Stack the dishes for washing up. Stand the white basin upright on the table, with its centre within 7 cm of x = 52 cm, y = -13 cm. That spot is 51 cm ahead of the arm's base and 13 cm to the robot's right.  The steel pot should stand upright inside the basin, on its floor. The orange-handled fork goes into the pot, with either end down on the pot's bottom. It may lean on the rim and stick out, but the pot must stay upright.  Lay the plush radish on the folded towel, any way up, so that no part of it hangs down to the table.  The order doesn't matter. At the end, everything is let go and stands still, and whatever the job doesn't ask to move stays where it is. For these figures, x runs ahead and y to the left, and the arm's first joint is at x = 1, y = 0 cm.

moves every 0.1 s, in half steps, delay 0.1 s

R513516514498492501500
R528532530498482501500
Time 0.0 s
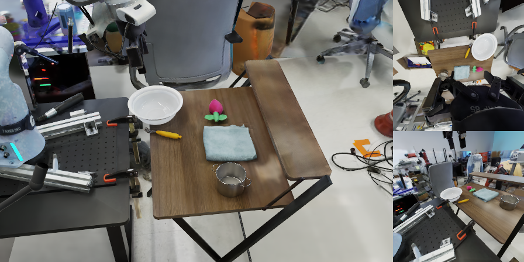C543 R460659488515598511496490599087e336564466

R551560554496468502500
R572580574494456502500
R590598590493448503500
R603608600491442504500
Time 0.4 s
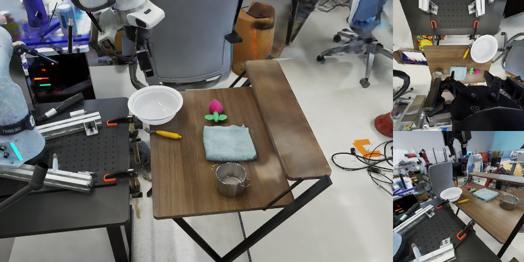C543 R464667495514599510481492598087e345563467

R612614605491440504500
R617616607492438506500
R619618606492438506500
R621616605491438504500
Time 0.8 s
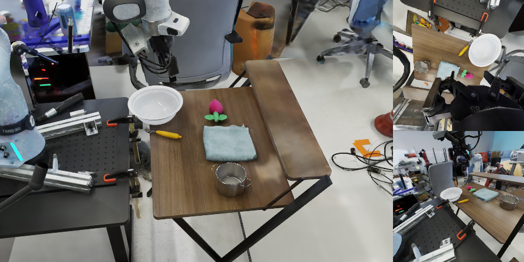C543 R476683509508599509454496588087e370563474

R621616607491438504500
R621616605490438502500
R621616607490438502500
R621616607492436501500
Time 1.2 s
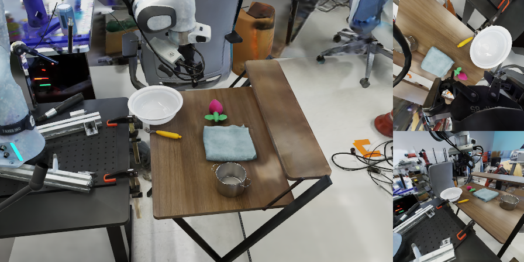C543 R490700524503600506429498571087e394572484

R618614604492438501500
R612610600493440503500
R599594584491450504500
R587578572493456503500
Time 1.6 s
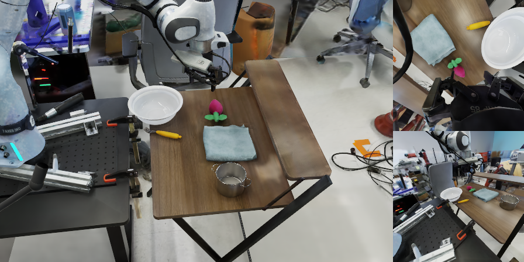C543 R503717539501600503411500546087e412587492

R567552552494468502500
R552532537496476502500
R537512521496486502500
R524498511496490502500
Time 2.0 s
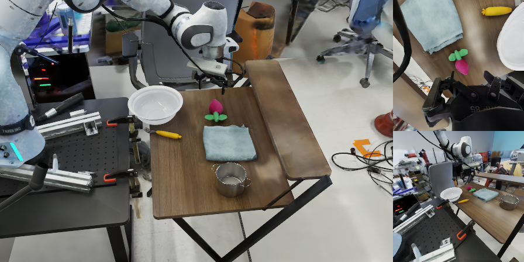C543 R511726546500600501406499533087e421599497

R516492506497494499500
R510492504
R508492503
R508494503
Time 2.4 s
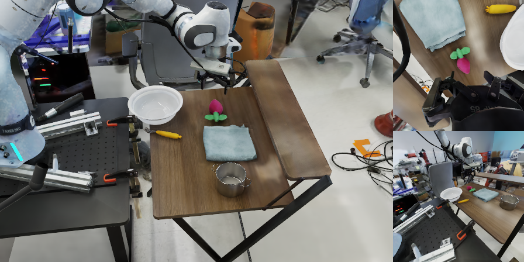C543 R513726547500600501405500531087e422602498

R505494502
R504498500
hold
hold
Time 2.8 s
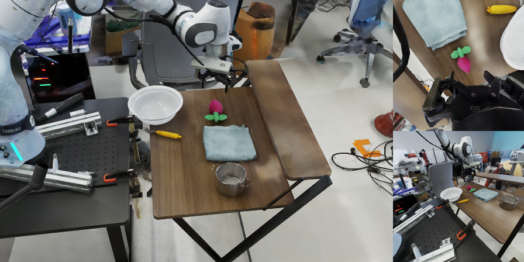C543 R514725548500600500405500530087e422602498

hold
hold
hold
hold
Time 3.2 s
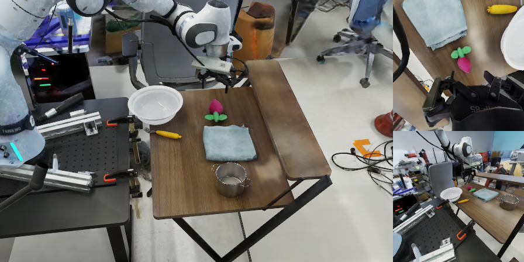C543 R514726548500600500404500530087e422602498

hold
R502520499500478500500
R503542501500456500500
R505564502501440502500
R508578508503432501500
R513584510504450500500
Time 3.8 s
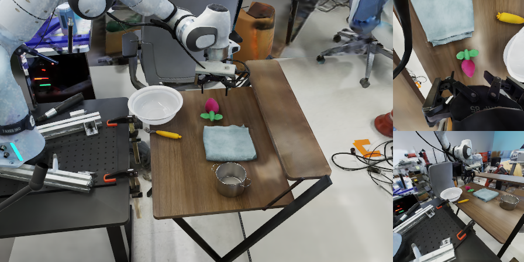C543 R513731547499600498400499508087e424605498

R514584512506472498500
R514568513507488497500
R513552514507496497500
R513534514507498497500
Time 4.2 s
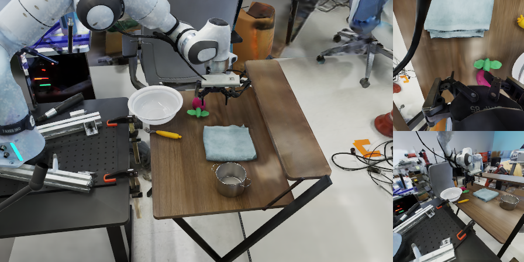C543 R513743546498600497400498492087e427612498

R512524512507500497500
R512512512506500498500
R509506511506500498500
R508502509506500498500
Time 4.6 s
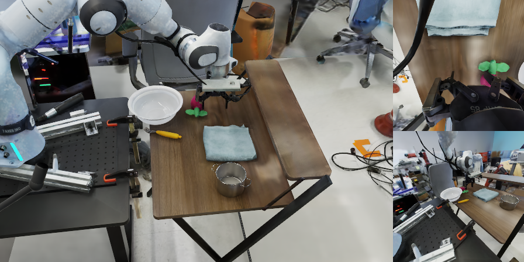C543 R514747547498600497400498491087e428616499

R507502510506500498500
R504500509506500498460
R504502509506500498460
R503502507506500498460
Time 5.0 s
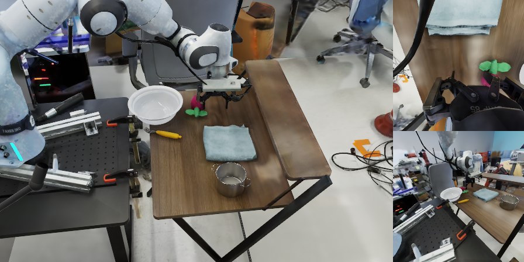C543 R515747547499600498400499491079e429616499

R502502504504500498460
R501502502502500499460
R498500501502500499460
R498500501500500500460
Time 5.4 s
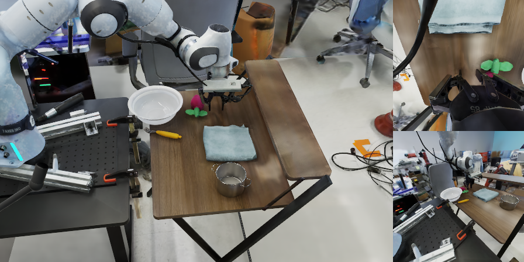C543 R515747548500600500400500491042e429617498

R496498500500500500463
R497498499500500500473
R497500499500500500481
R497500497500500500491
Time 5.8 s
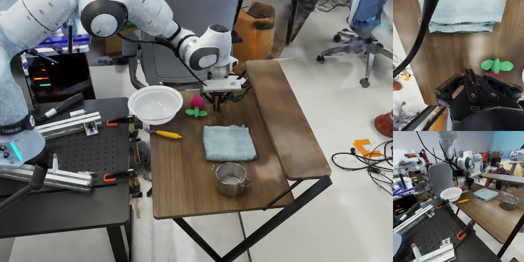C543 R515747548500600500400500491005e429617498

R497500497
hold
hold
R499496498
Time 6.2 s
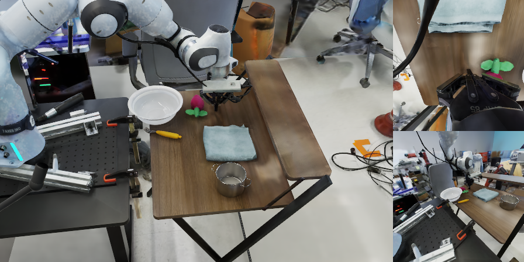C543 R515747548500600500400500491000e429617498

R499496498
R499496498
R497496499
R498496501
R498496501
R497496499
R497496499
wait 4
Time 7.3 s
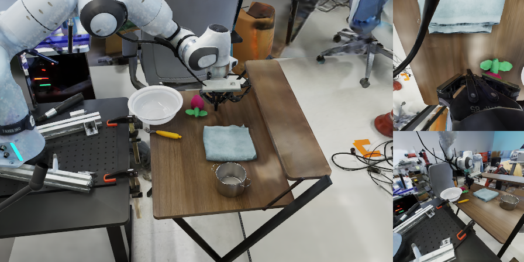C543 R515747548500600500400500491000e429616498

hold
R503474501500500500521
R503446501500500500521
R482408510497500519540
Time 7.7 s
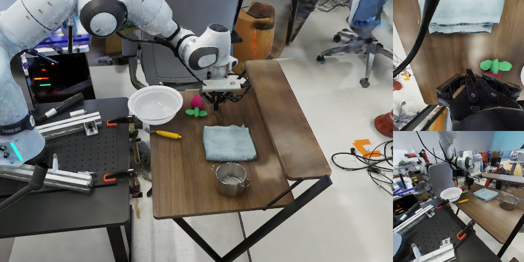C543 R515746548500600500400500491008e429615498

R459380517496500536535
R436388534496500547540
R430408545498500551538
R438450544500502541535
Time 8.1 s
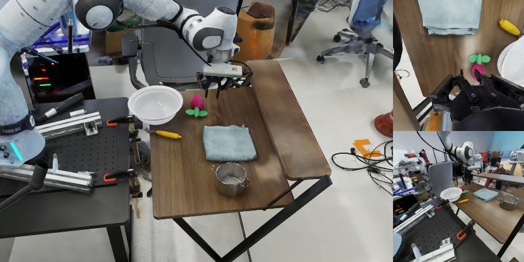C543 R509730550485599497402485491043e427610497

R454484539501502532527
R477506527501502519518
R493516520503502512510
R503516516503502507500
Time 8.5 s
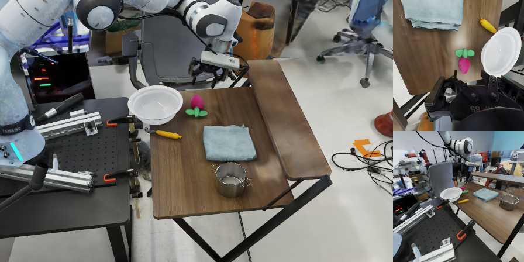C543 R501724554472596496405472491074e426610498

R504510516502502506500
R504506514502502506500
R504506514502502506500
R507504512
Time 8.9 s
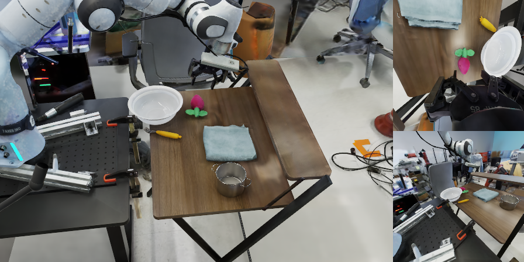C543 R500725554470595496405470491075e427612498

R511502511
R512498508
R508496503
R504496500
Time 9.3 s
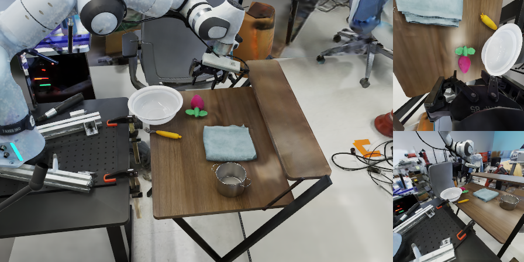C543 R501726556469595497405469492075e428615499

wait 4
R497500497
hold
R497500497
R497500497
R497500497
hold
hold
hold
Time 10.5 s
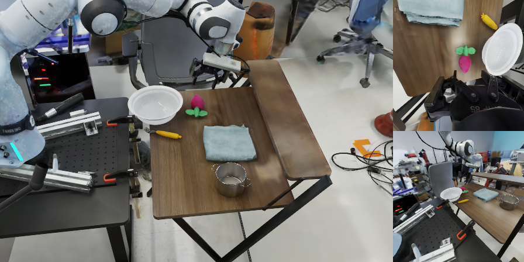C543 R502726556469595497405469492075e428615499

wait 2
R500496500
R493524499500496500500
R484552498500494500500
R478582499500494500500
R476604499501494497500
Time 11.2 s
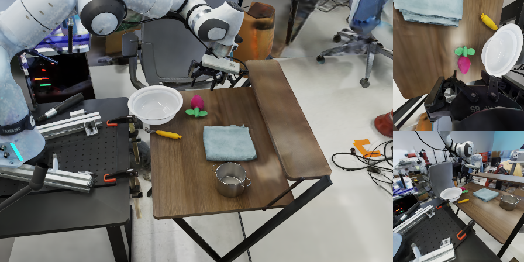C543 R500729555468595496406468490075e428615500

R480598500
R486584502
R494560502
R501544502
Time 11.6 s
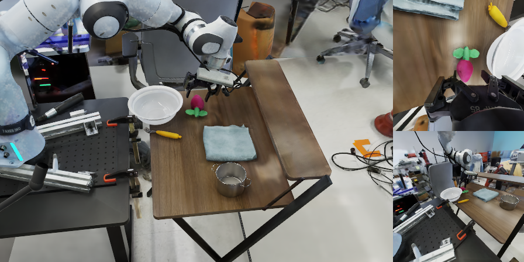C543 R495742554468595496406467489075e429618500

R506528504
R509520505
R510514504
R510514504
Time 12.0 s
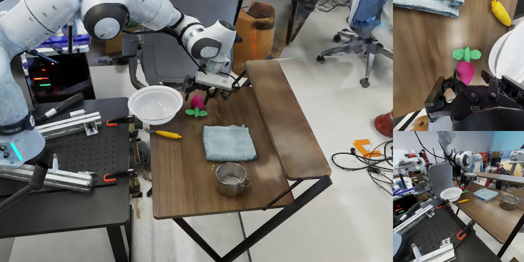C543 R494744554468595496406467489075e429619500

R510514504500498496460
R509514505499498498460
R506510504499498498460
R507506506500498500460
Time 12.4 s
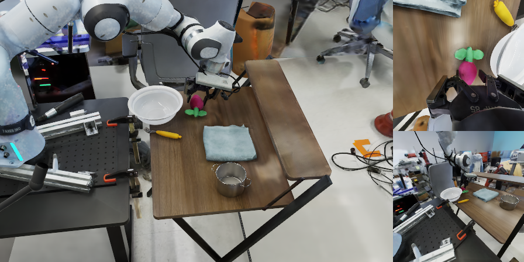C543 R495745554469595496406469488057e429619500

R507502506500500500460
R505500507500500500460
R502498504500500500460
R500498500501500502460
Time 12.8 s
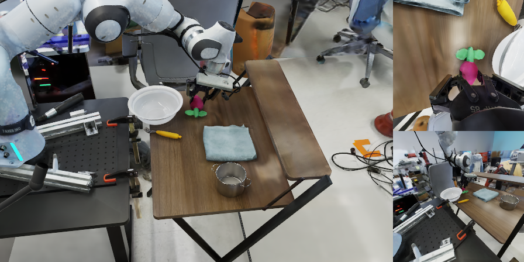C543 R495746555470595496406469488045e429620501

hold
hold
R495498498
R495498498
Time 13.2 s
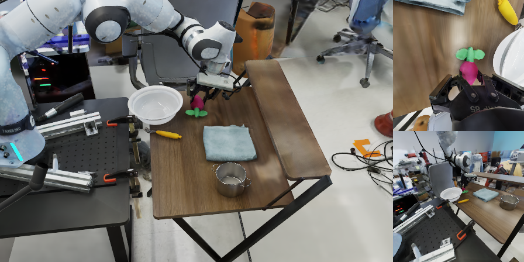C543 R496746555470595496406470487045e429621501

R497498497
R497498497
hold
hold
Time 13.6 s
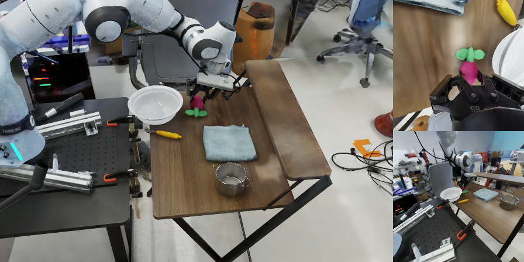C543 R495746555469595496406469488045e429621501

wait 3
R507474501499504498490
R516448502499506498490
R538410486498522494490
R552378469498536490490
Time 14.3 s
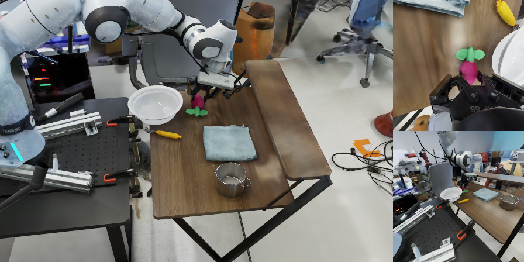C543 R497744555470595496406469488045e429620500

R566388424496548486490
R569410382496554486490
R564448349495554487490
R563478336495554487490
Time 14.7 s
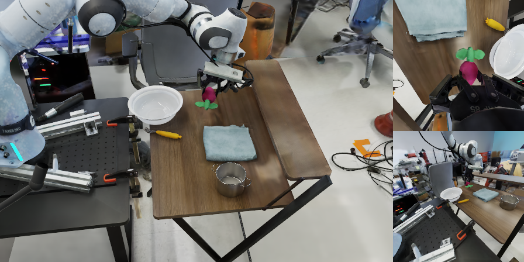C543 R509729544475597500403475507045e429613494

R562494337496552486490
R562496344496552486490
R557504357497552484490
R555510368497552484490
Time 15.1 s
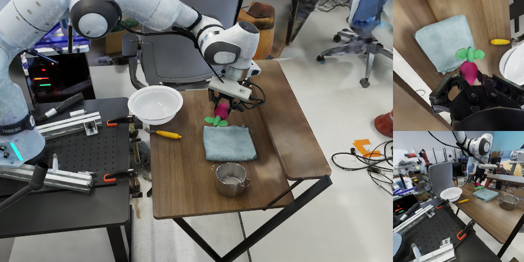C543 R521729518481598503407481530045e430610485

R536532411498546486490
R521548448497540488490
R508550483498530490490
R503548501499520492490
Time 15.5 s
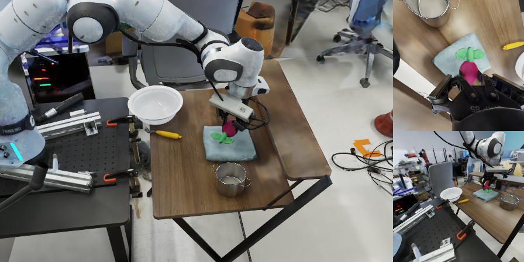C543 R527734502488599505413486548045e431611479

R502536506500514494490
R504526505498510494490
R506514504498510494490
R508506503498508494490
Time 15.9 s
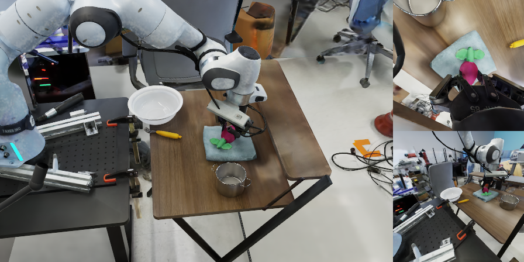C543 R526740503489599506415487551045e432613479

R507500501498508494490
R509498501498508494490
R508500499498508496490
R508500499498508496490
R505500502498506496526
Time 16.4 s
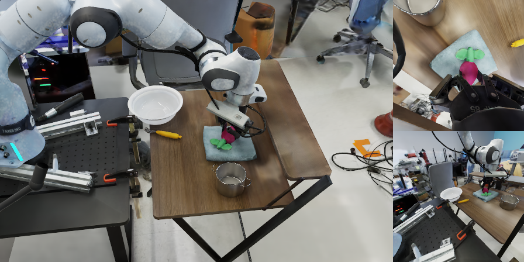C543 R527740503489599506416488552045e432613480

R503500503498504496526
R501500502499502498526
R496500500500502500518
R495500498500500500509
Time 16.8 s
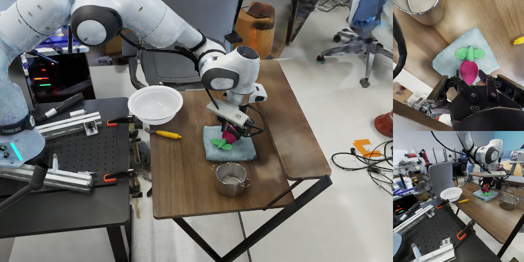C543 R528740503491599505417490554065e432613481

R497498497
R497498497
R497496499
R497496499
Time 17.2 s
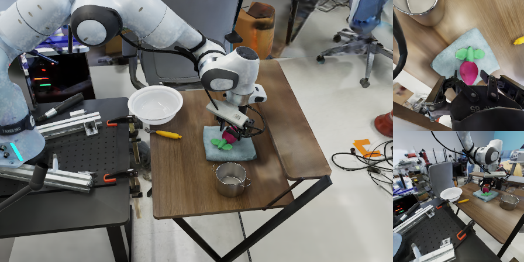C543 R528741503491599505417490555070e432613481

R497496499
R497494499
R497496499
R497496499
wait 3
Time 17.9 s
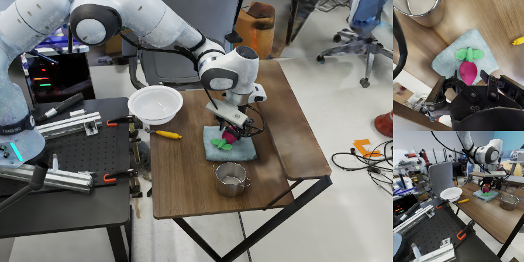C543 R527740503491599505417490555070e432613481

hold
hold
R504474498
R507448497
R490410502508504509495
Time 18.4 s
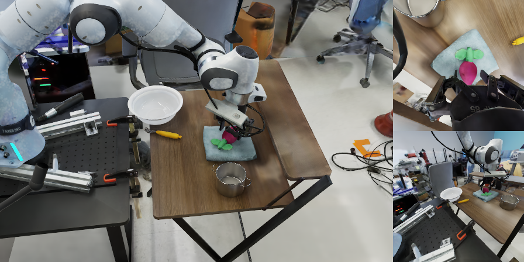C543 R528739503492600505417490555070e432612480

R469382509514508518495
R416400527520512526492
R375428542524512531495
R336466554522512532492
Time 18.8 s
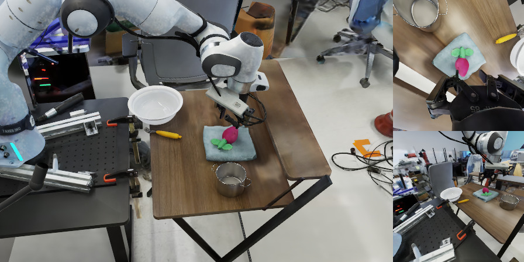C543 R524725505486598512420482558062e428604478

R318490557522512532500
R315498556521512530493
R323496553521514528500
R351494543517512521494
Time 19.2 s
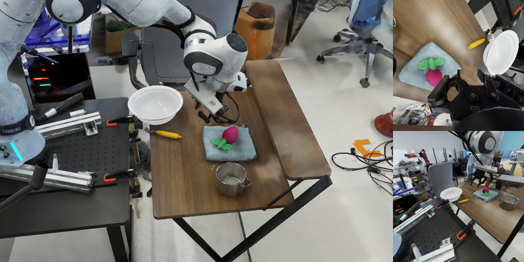C543 R499724514471593524429462559054e422594476

R376492535516510517500
R415490525511506511500
R442490518509504507500
R472490512507504501500
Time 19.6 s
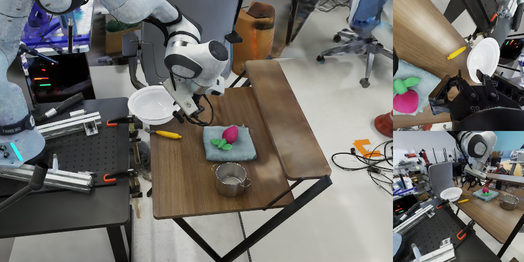C543 R481724519463587531436452560050e417588474

R491490508
R501490508
R506492508
R508492509
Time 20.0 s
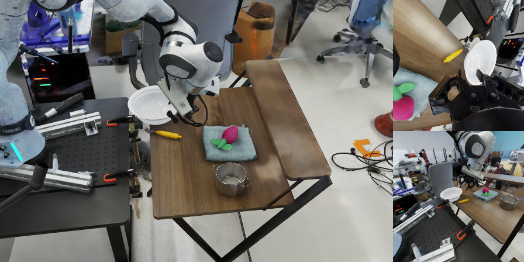C543 R477724519463587533437450560050e415586474

R508494508
R506496504
R505498502
hold
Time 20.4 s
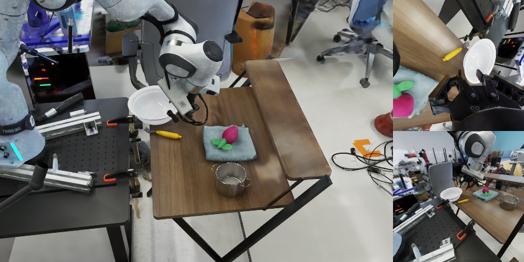C543 R478723520464587534437450560050e415586474

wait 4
R489510494500520500500
R474518489500540500500
R459544496498536501500
R445560504495524504500
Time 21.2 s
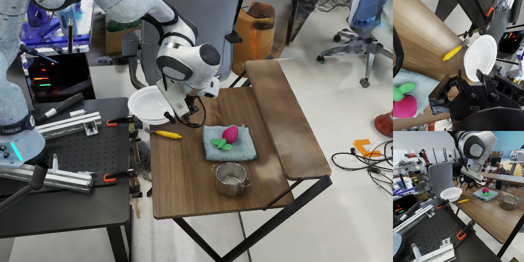C543 R478725520468586539442449564050e415586473

R449568517495512504500
R456572529495506504500
R470564528496504502500
R480556524
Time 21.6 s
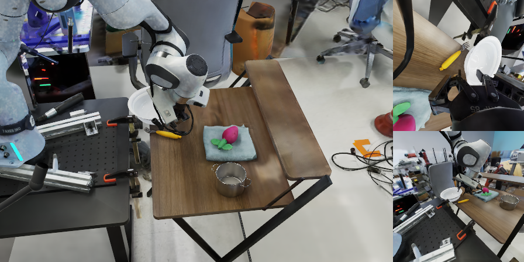C543 R471733522470586541447449568050e416587473

R486544519
R489534515
R491524510
R494518507
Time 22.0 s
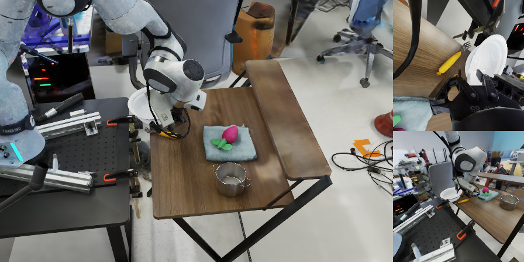C543 R470738524470586540447450568050e418589474

R496514506
R496512506
R496512506499502503460
R496512506499502503460
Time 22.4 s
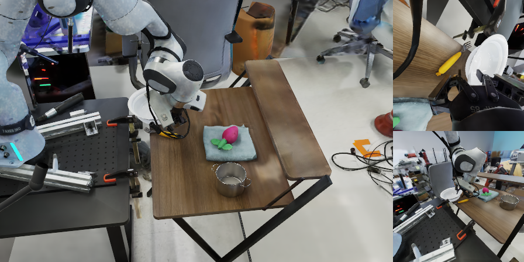C543 R469739524470586540447450569048e419590474

R495510504498502501460
R499508503498502501463
R501504502498502501473
R502502499498502501482
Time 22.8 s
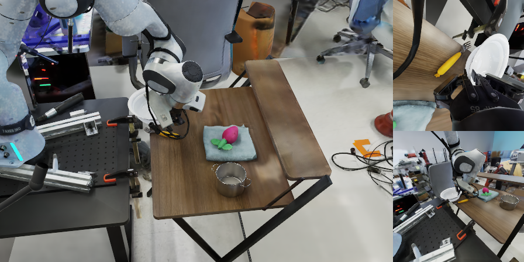C543 R469740525470586540448450569015e419590475

R501500497498500501489
R501500497498500501489
R501500497498500501489
hold
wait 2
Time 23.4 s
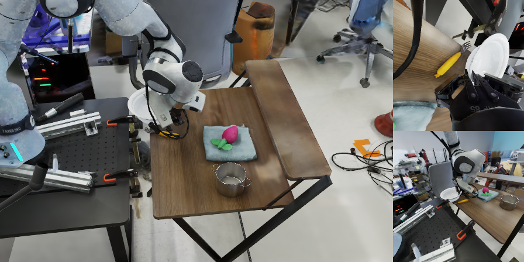C543 R469740525470586540448450569012e419590475

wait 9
R508472499
R515446500
R535416479
R547390456501498502490
R545406401
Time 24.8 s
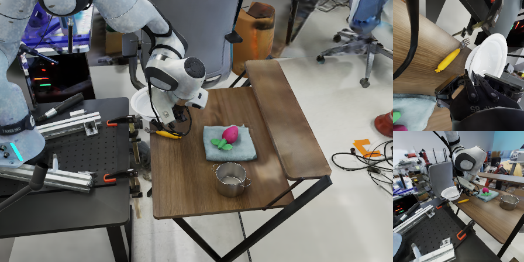C543 R473736525471587541449450570012e418589475

R539434356502496504490
R527464323502496506490
R521484313505494507490
R520492316506492504490
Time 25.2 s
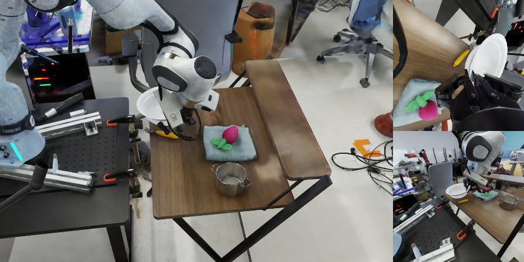C543 R480727506472587541451451572012e415585469

R522494321506490504490
R525498327506490504490
R528500330506490504490
R530502329506490504490
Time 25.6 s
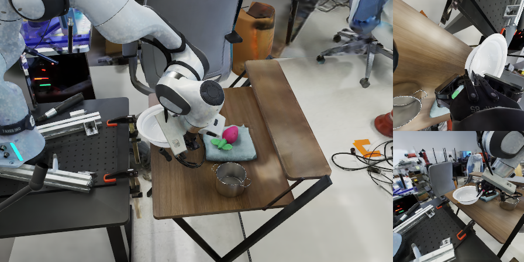C543 R484726477471587541451450572012e416587460

R531504326508490503490
R532504324509490505490
R534504323509490505490
R532518334508490503490
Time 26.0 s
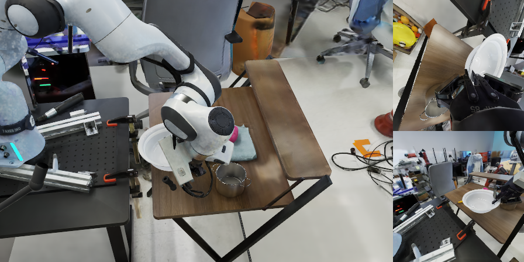C543 R489726451471586542452449571012e419594451

R530530346508490503490
R519552392508490503490
R514566429506490504490
R505562465506490504490
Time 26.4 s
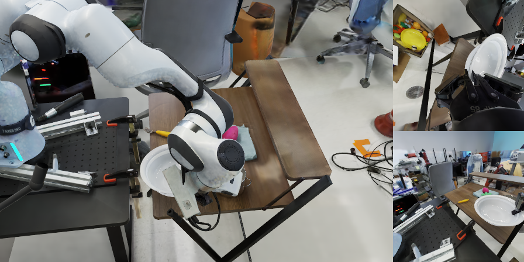C543 R493731430470585543452448570012e423604442

R502550484506490504490
R498530490505492502490
R495518489505492502490
R493504490504492500490
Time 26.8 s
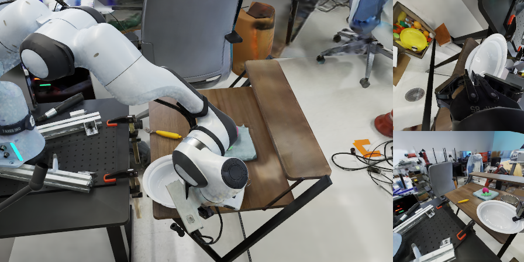C543 R495740428469585543452447570012e426612440

R493498490504492500490
R493494490504492500490
R492496491504492500490
R490496491504492500490
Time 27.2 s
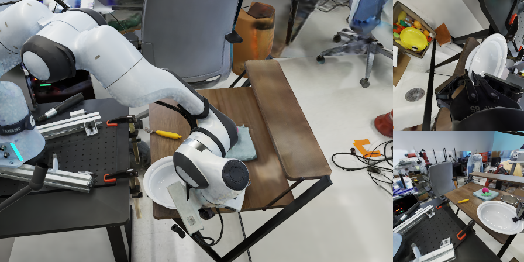C543 R495740428469585543452447570012e426613440

R490496491505492502490
R491496493503494503531
R493496494503496501531
R498498496502498499529
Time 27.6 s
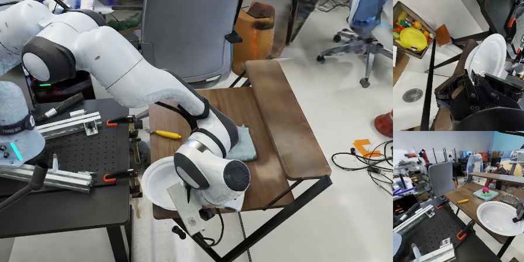C543 R494740427467584543450446568018e426614439

R499500498502500499520
R500500500500500500511
hold
hold
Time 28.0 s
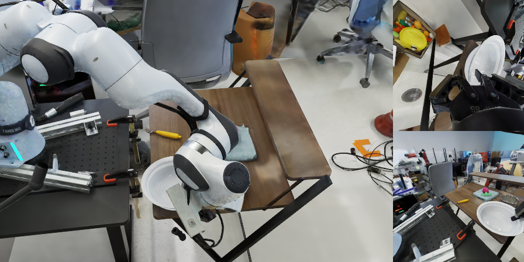C543 R494740427467584544450445567042e426614439

hold
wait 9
R507480491
R515460479
R528428464496508500500
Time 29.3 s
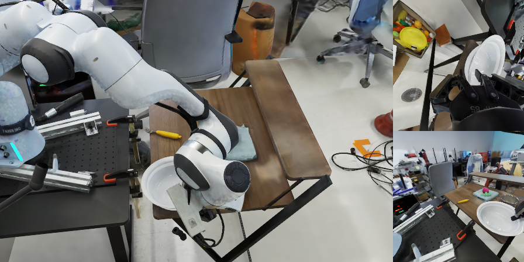C543 R494739427467584543449446567042e426614439

R536402452490514498500
R547398463475534493500
R555400481463548490500
R563428526453560487500
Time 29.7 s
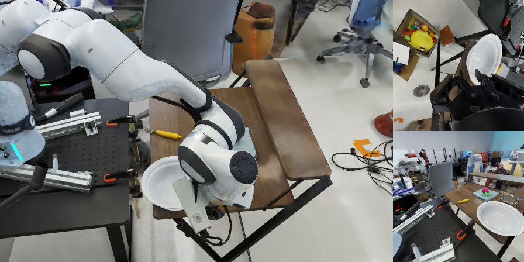C543 R502728420473588539454453575042e425611440

R565458566451564486500
R564486599451564486495
R561504613451564486495
R546510598455558486500
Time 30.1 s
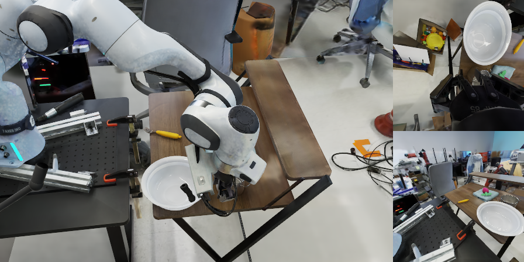C543 R517723428490597521477477595039e424601451

R535510578460552489500
R519502546472538490500
R509498520480530493500
R497494499490520496500
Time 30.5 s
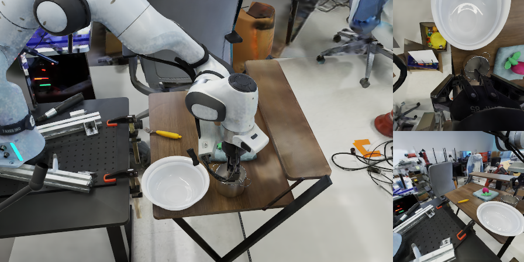C543 R525725443498600504499496600037e426600464

R490494487495512498500
R487496486497508497500
R486496488497506499500
R486496493
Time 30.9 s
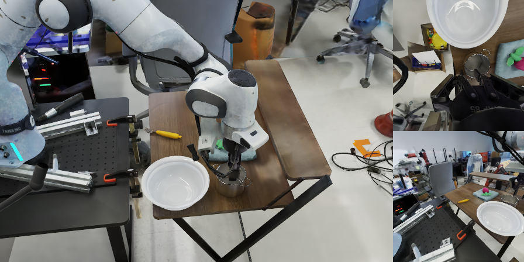C543 R526725442499600501504499600037e426599466

R487496495
R488496497
R491494499
R494492500
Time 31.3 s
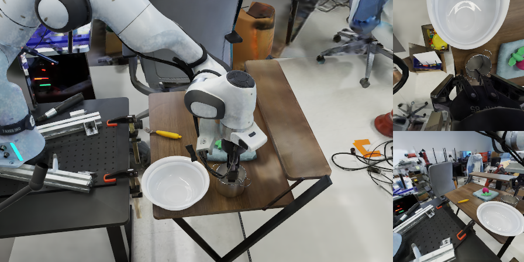C543 R525725442499600500505500600037e425599466

R496494502
R498496501
hold
hold
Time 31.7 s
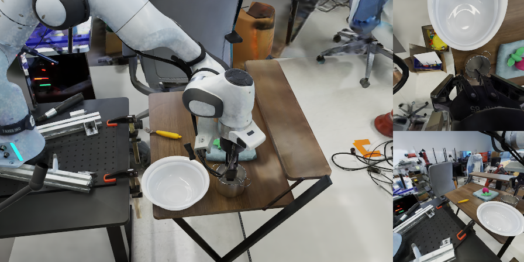C543 R524724442499600500506500600037e425598466

R503504501
R502504499
R504502498
R504502498
R504502498
R504502498
R504502498
R504502498
R503502501
R503502501
R503502501
R504502498
R506524498
R509548496
R509568496
R510582498
R511572500
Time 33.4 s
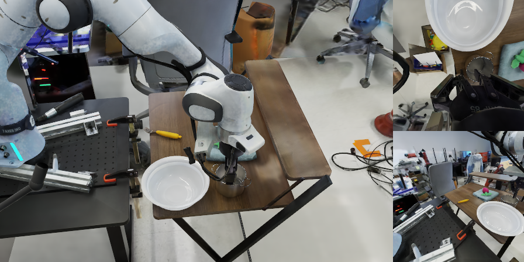C543 R524730441499600499505501600037e426600467

R512556502
R512538503
R513526505
R511514506506502498500
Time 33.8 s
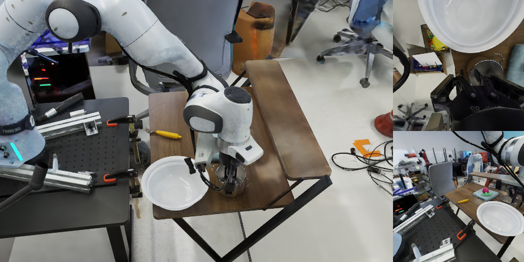C543 R524738441498600498505503600037e429606467

R511508506506502498500
R509504505506502498500
R507502506506502498500
R507502506506502498463
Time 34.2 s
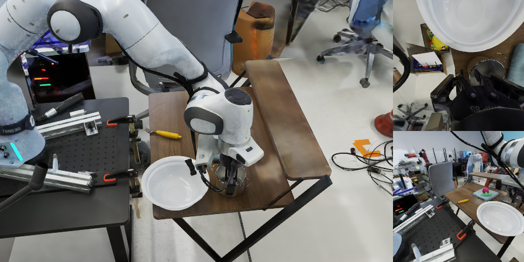C543 R524739441499600497505503600037e430607467

R505502507506502498463
R504502505506502500467
R503502503504502500476
R503502501504500498485
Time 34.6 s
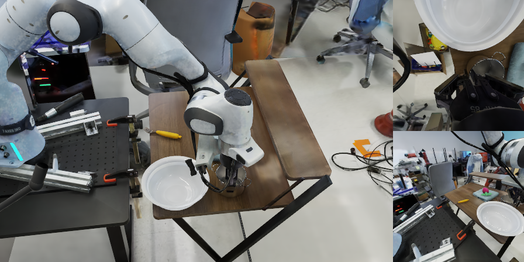C543 R525739441500600499506501600011e430607466

R501502502502498499494
R496502502
R496502502
R496502502
R496502502
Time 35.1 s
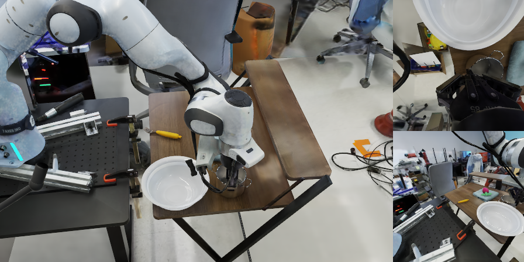C543 R525739441500600500506500600004e430607465

R496502502
R496502502
R496502502
R496502502
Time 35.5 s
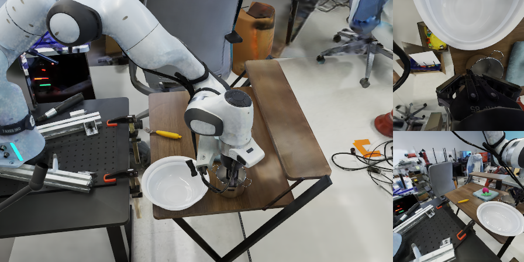C543 R525739441500600500505500600004e430607465

R496502502
R497502499
R497502499
R497502499
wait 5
R498478501
R498452501
R496414502499504503497
R496376500
R474340496499512503497
R453318492499518503497
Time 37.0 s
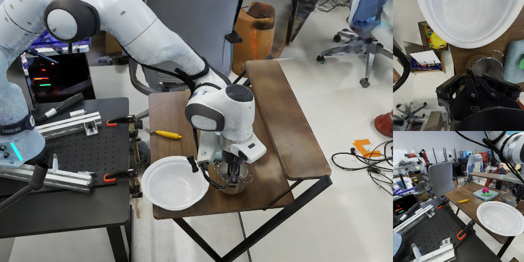C543 R526733441501600500505500600004e428603466

R400344484499524503497
R355378476499524503497
R322420473500524504497
R307448471499524503497
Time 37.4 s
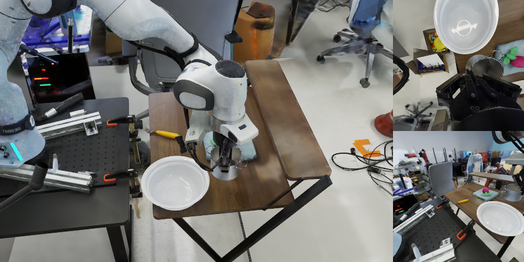C543 R516715438500600501513499599004e418589466

R311462474498522501497
R319466479497520499497
R356478487497518497497
R390488492498516496497
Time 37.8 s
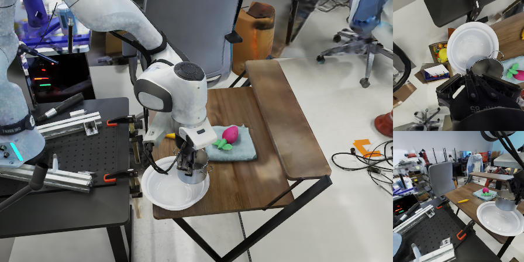C543 R491714433498600501522500598004e405577465

R435494499498512496497
R470500500498508496497
R493492499498506496497
R506484498498506496497
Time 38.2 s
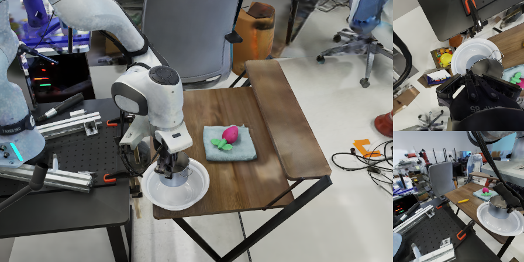C543 R479717433498600501525500597004e399573465

R510480498498506496497
R512478497498506496497
R512478497498506496497
R512478497498506496497
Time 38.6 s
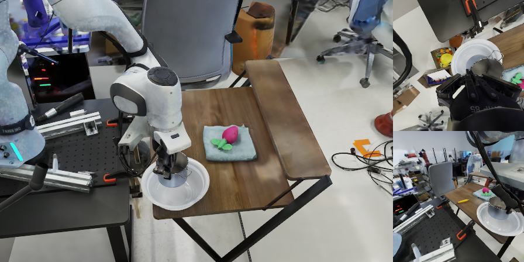C543 R478717433498600501526500597004e399573465

R510478498498504496497
R508482499
R504488500
R500494500
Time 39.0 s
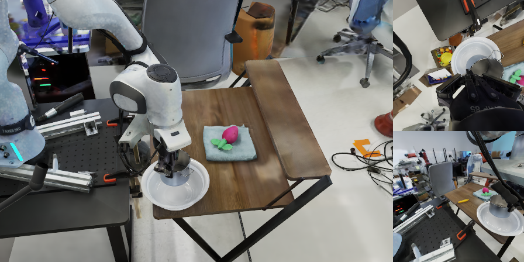C543 R480715432500600500528500596004e398572465

hold
R496502502
R496504502
R496504502
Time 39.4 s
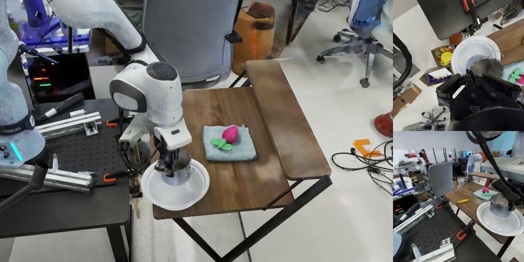C543 R480714432500600500528500596004e397572465

R496504502
R496502502
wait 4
R499524498
R497548499
R499578498
R503602497
R508608494
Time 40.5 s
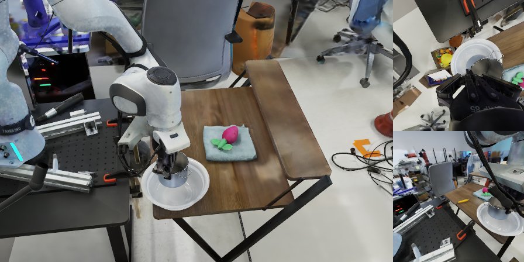C543 R478719433499600500528500596004e400574464

R509604492
R515582489
R519560488
R521540489
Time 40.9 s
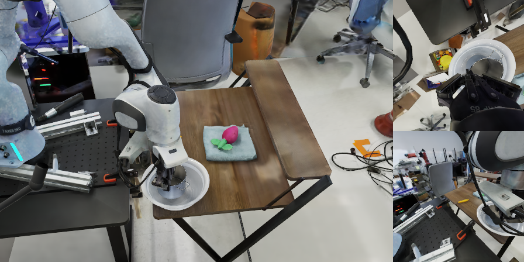C543 R476733434498600500529501596004e408580464

R521530489
R520522491
R519516490
R518514490
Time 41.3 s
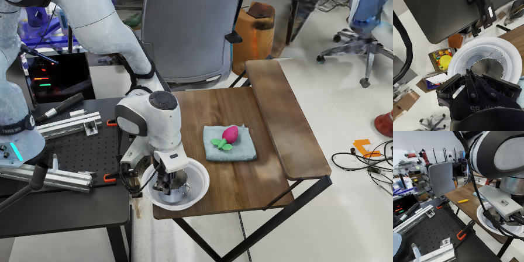C543 R477736433498600500529501596004e411582463

R518512490
R516510491500498496525
R516510491500498496525
R512510493500498496522
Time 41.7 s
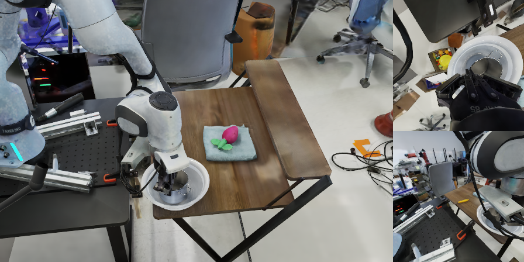C543 R478736433498600500529500596011e411583463

R508510494499498498513
R503508497
R502504499
hold
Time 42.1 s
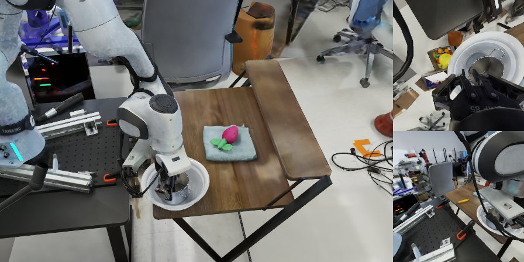C543 R479738432500600500528500596029e412584463

hold
R499496503
R499498503
R497498503
R497498503
R497498503
R497498503
R496498502
R496498502
R496498502
R496498502
R497498499
R497498499
R497498499
R497498499
R497498499
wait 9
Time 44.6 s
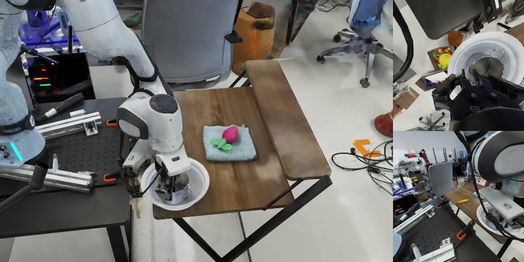C543 R479738432500600500528500596029e412583463

R500470500
R500442500
R493410529500500496500
R483390562500500494500
R466412614498500490505
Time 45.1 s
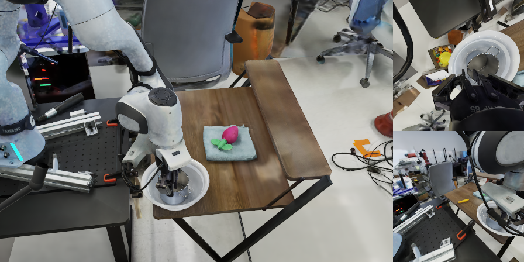C543 R480731433502600499528500596029e408580465

R451444655498500490505
R442474676495500489506
R442494681495500487500
R446500675495500487505
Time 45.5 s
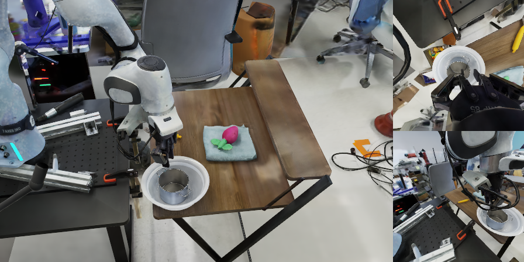C543 R476722456508600498528499596035e397572472

R451500671495500487500
R456498668496500484500
R459496669496502484500
R462500668496502484505
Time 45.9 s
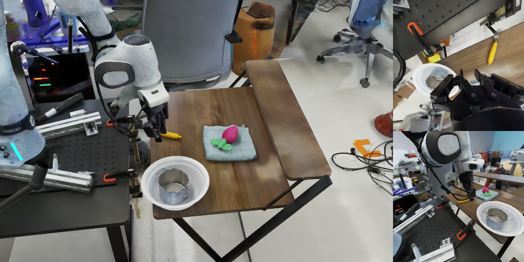C543 R468723484514599496527500596039e391569481

R463502665496502486505
R475524632496502486505
R488548596495502487500
R504558546493500490500
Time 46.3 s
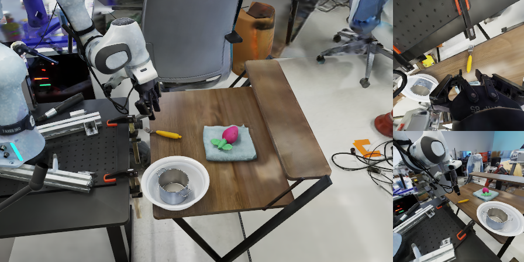C543 R460723510520598496528498596045e386569491

R516560513492500491500
R524544496492500492500
R527528493493500494500
R527516497494498496500
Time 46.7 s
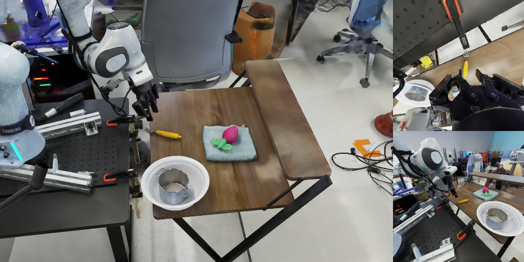C543 R458729514523597494529499596046e388573500

R524508501
R522506501
R520508500
R517508499
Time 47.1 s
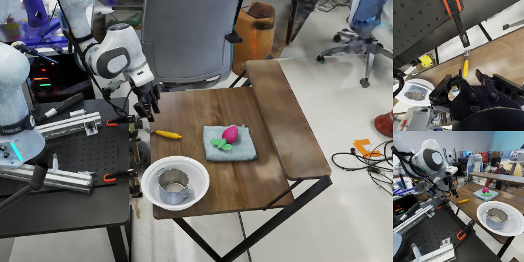C543 R459730514524597494529499596046e388574502

R511508500
R506506500
R502504499
hold
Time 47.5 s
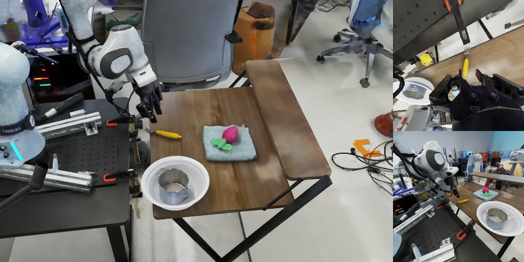C543 R461731513525596492528501596046e389576503

hold
R498498501
R498496501
R496498502
R498498501
R498498501
R498498501
R498498501
R498498501
R498498501
R498498501
R498498501
R496498502
R496498502
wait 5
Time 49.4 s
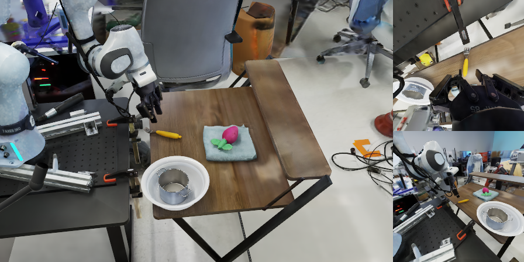C543 R461731514525597492528501596046e389576504

hold
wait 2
R508524499500502500500
R514548498
R523574497500504500500
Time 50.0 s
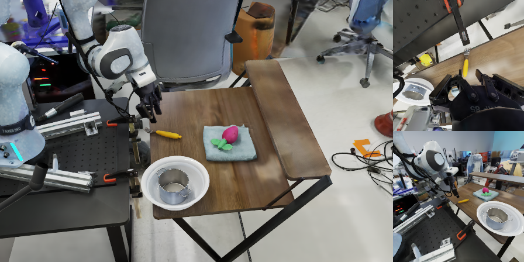C543 R461731514524597493528500596046e391576504

R532596493
R534594494
R533588495
R530568498
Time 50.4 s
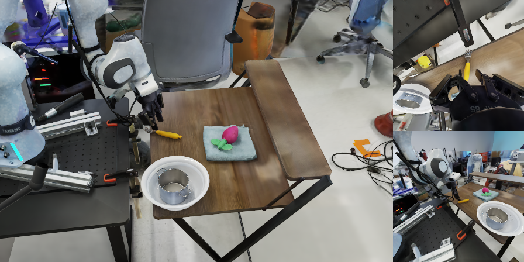C543 R462740513524597494529499596046e397582507

R524552501
R520538502
R518532501
R515526500
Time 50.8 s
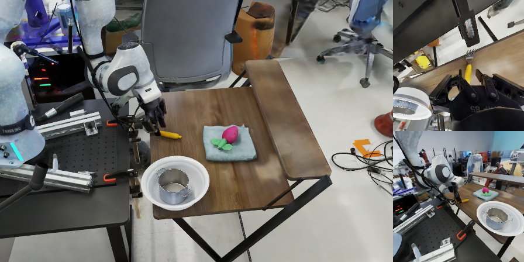C543 R464746513524597493529500596046e402587510

R513522501
R513520499
R511518500
R511518500
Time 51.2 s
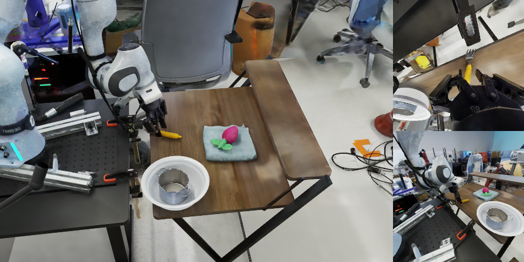C543 R465747513524597493529500596046e403588510

R509518501
R509518501499502498460
R506514500499500498460
R504508500500500500460
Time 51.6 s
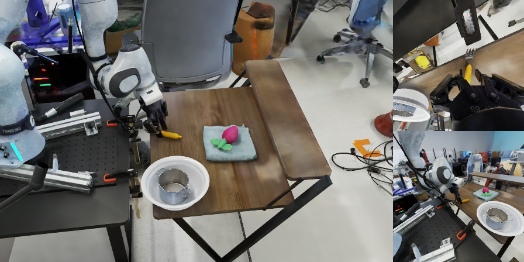C543 R466748513524597493530500595038e403590511

R502502499500500500467
R501496502500500500476
R497496499500500500481
R497496499500500500481
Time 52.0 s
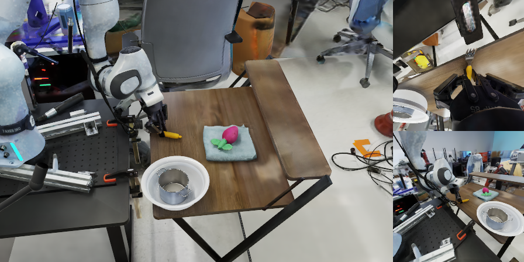C543 R466749513525597492530500596019e404591512

R497496499500500500481
R497496499
R497496499
R497496499
R497496499
R497496499
R497496499
R497496499
R497496499
R497496499
R497496499
R497496499
R500496500
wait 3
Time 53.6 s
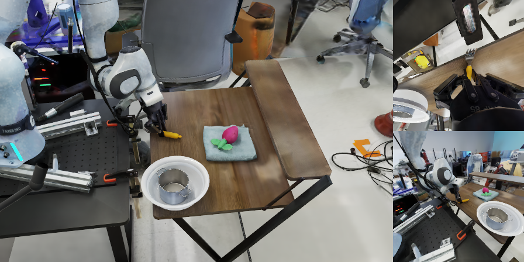C543 R466749513525597493530500595019e404591512

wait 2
R500474500
R500448500
R497404497504500514490
R492370492505500526490
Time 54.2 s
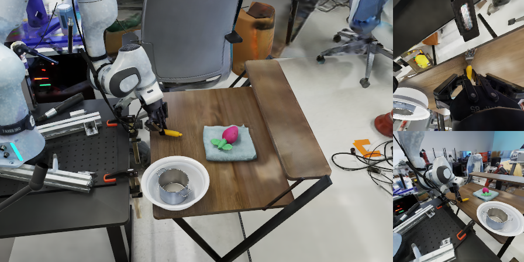C543 R466746513525597493530499595019e402588509

R496350471509498537490
R505364461511496530490
R510358437514494533490
R505386404515494541490
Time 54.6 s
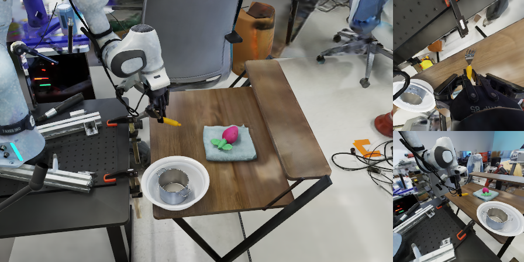C543 R466728510510599496532501595019e396574489

R503408379516494548490
R515440355518494547490
R523468343517494545490
R527490339516494543490
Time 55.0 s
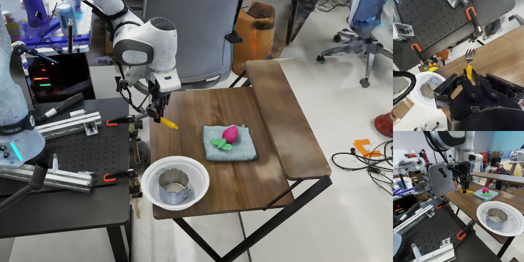C543 R465714491487599503532501595019e390568476

R533504336516496543490
R537514341515496541490
R542518343515496541490
R540522364513498536490
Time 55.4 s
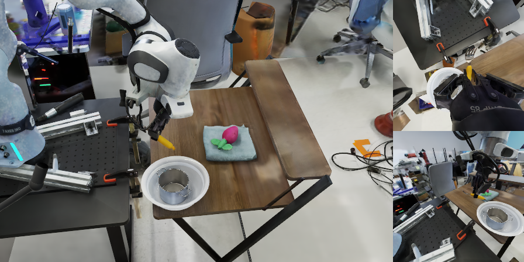C543 R466711466467594510531500595019e396572470

R541522381511498532490
R536520415507496523490
R532518441505496517490
R525514466503496512490
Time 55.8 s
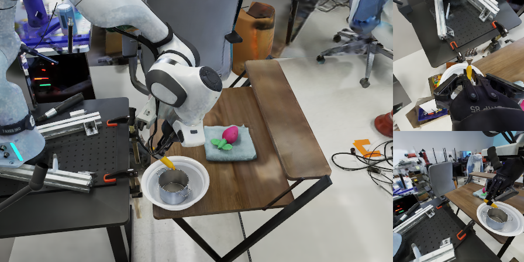C543 R469712450455588515531500595019e407579464

R519510477501496508490
R515508483500498506490
R510508483
R510508483
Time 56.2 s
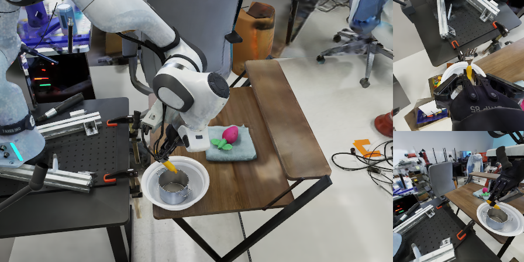C543 R470713448452586516531500595019e410582464

R508508483
R508508483
R505508487
R503506492
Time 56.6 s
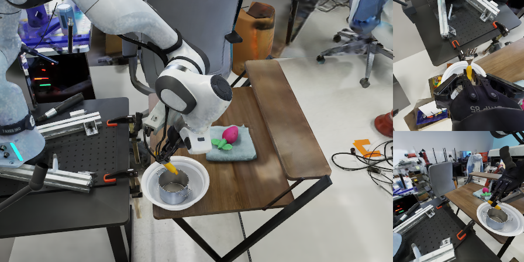C543 R471713447451586516531500595019e412583463

R500502496
hold
R499496503
R499496503
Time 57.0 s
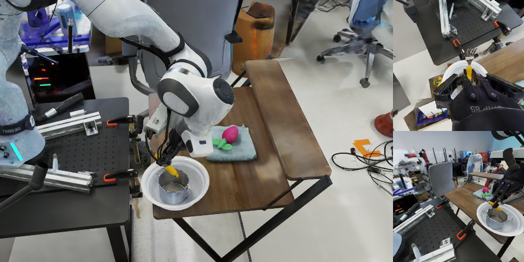C543 R472714446450585516530500595019e413584463

R499496503
R498496501
R498496501
R498496501
R498496501
R498496501
R496496502
R496496502
R496498502
R496500502
R496500502
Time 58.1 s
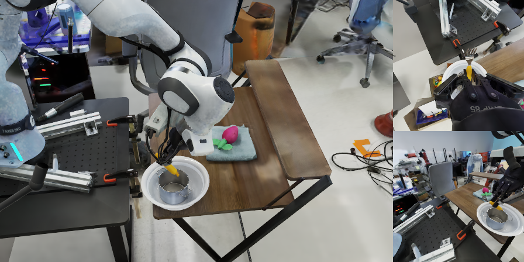C543 R472714446450585516530500595019e413584463

R496502502
R496502502
hold
hold
hold
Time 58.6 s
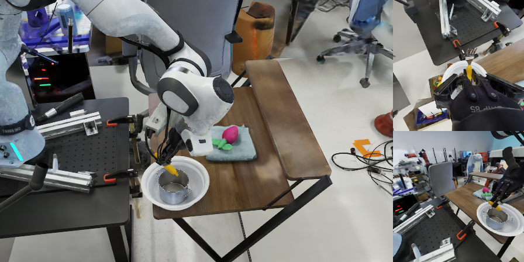C543 R471714446450585516530500595019e413584463

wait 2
R506524498
R512546497
R517572495
R523594493
R527602493
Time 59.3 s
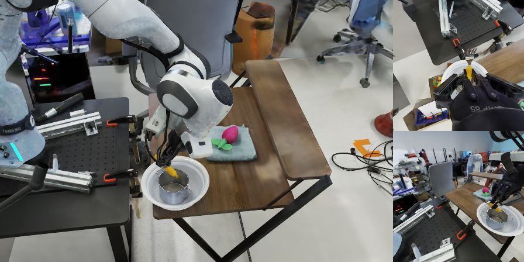C543 R471717446450585515530500595019e414585462

R531600491
R532584493
R531568496
R530552498
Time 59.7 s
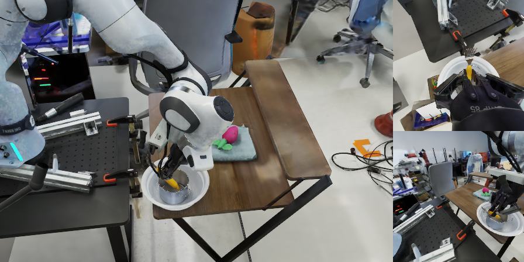C543 R472729445450585514529501596019e419591462

R526542500
R524532501
R522526501
R520522500
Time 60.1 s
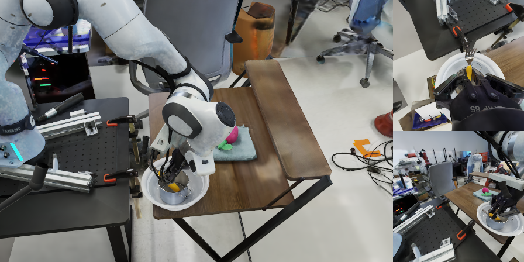C543 R473733445449585514529502596019e422594461

R518522501
R518522501503502497514
R516520502504500498511
R511514500502500499511
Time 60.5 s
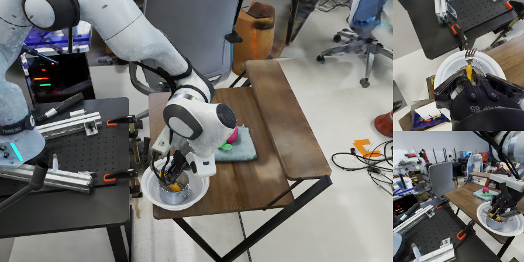C543 R474734445450585515530501595023e422595461

R506506500
hold
hold
R497494499
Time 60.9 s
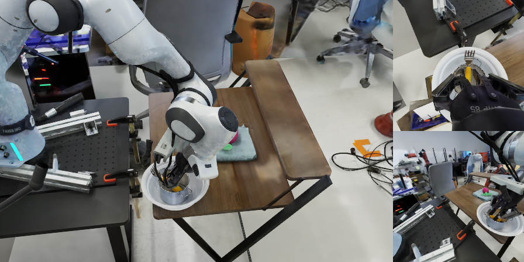C543 R476736445450586515530501595031e424597461

R496496500
R496496500
R496496500
R496496500
R496496500
R496496502
R496496502
R496496502
R496496502
R496496502
R496496502
R496496502
R496496502
R496496502
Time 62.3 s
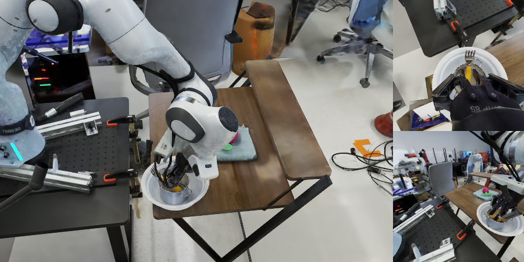C543 R476736445450586515530500595031e424597461

hold
hold
hold
hold
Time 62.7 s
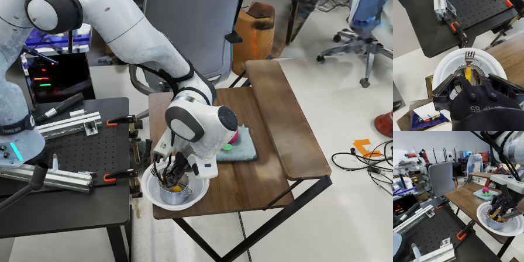C543 R475735445450585515530500595031e423597461

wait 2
R514480496
R525460492
R537428489500500500509
R544404486500500500509
R538396488500500500522
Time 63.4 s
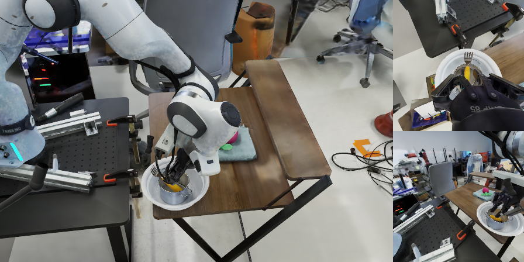C543 R477729444450585516530500595036e422595461

R530398489499498498515
R518422490497498499518
R511444491498498501510
R506472489
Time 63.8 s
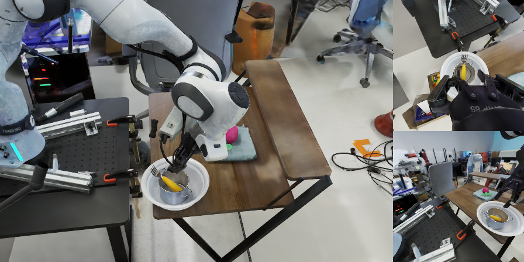C543 R481714444451586517530498595059e418590461

R506492489
R505502487
R506504489
R506504489
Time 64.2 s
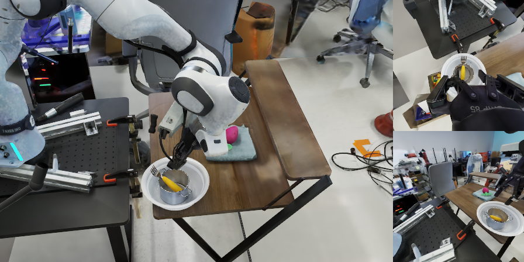C543 R481711444451586518530498595061e417589461

R506506489
R506506489
R507506491
R506506493
R505506496
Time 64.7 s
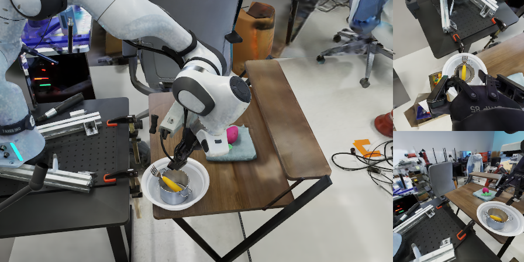C543 R482711443451586516529499596061e417589461

R504504498
hold
hold
hold
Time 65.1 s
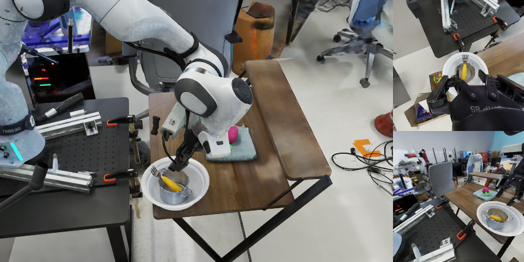C543 R482712443450585515529500596061e418590461

hold
hold
hold
hold
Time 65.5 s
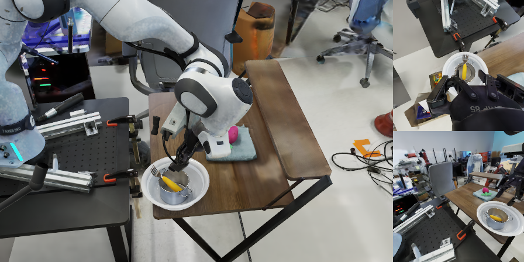C543 R482712443450585515529500596061e418590461

hold
hold
hold
hold
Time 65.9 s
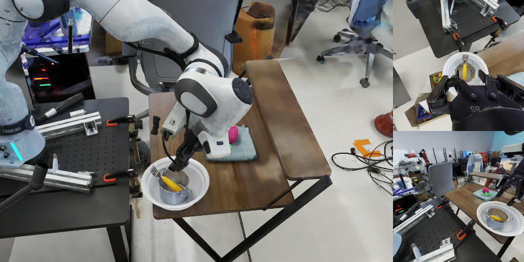C543 R482712443450585515530500596061e418590461

hold
hold
hold
hold
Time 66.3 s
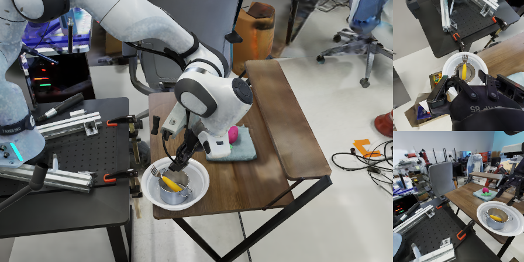C543 R482712443450585516530500596061e418590461

done
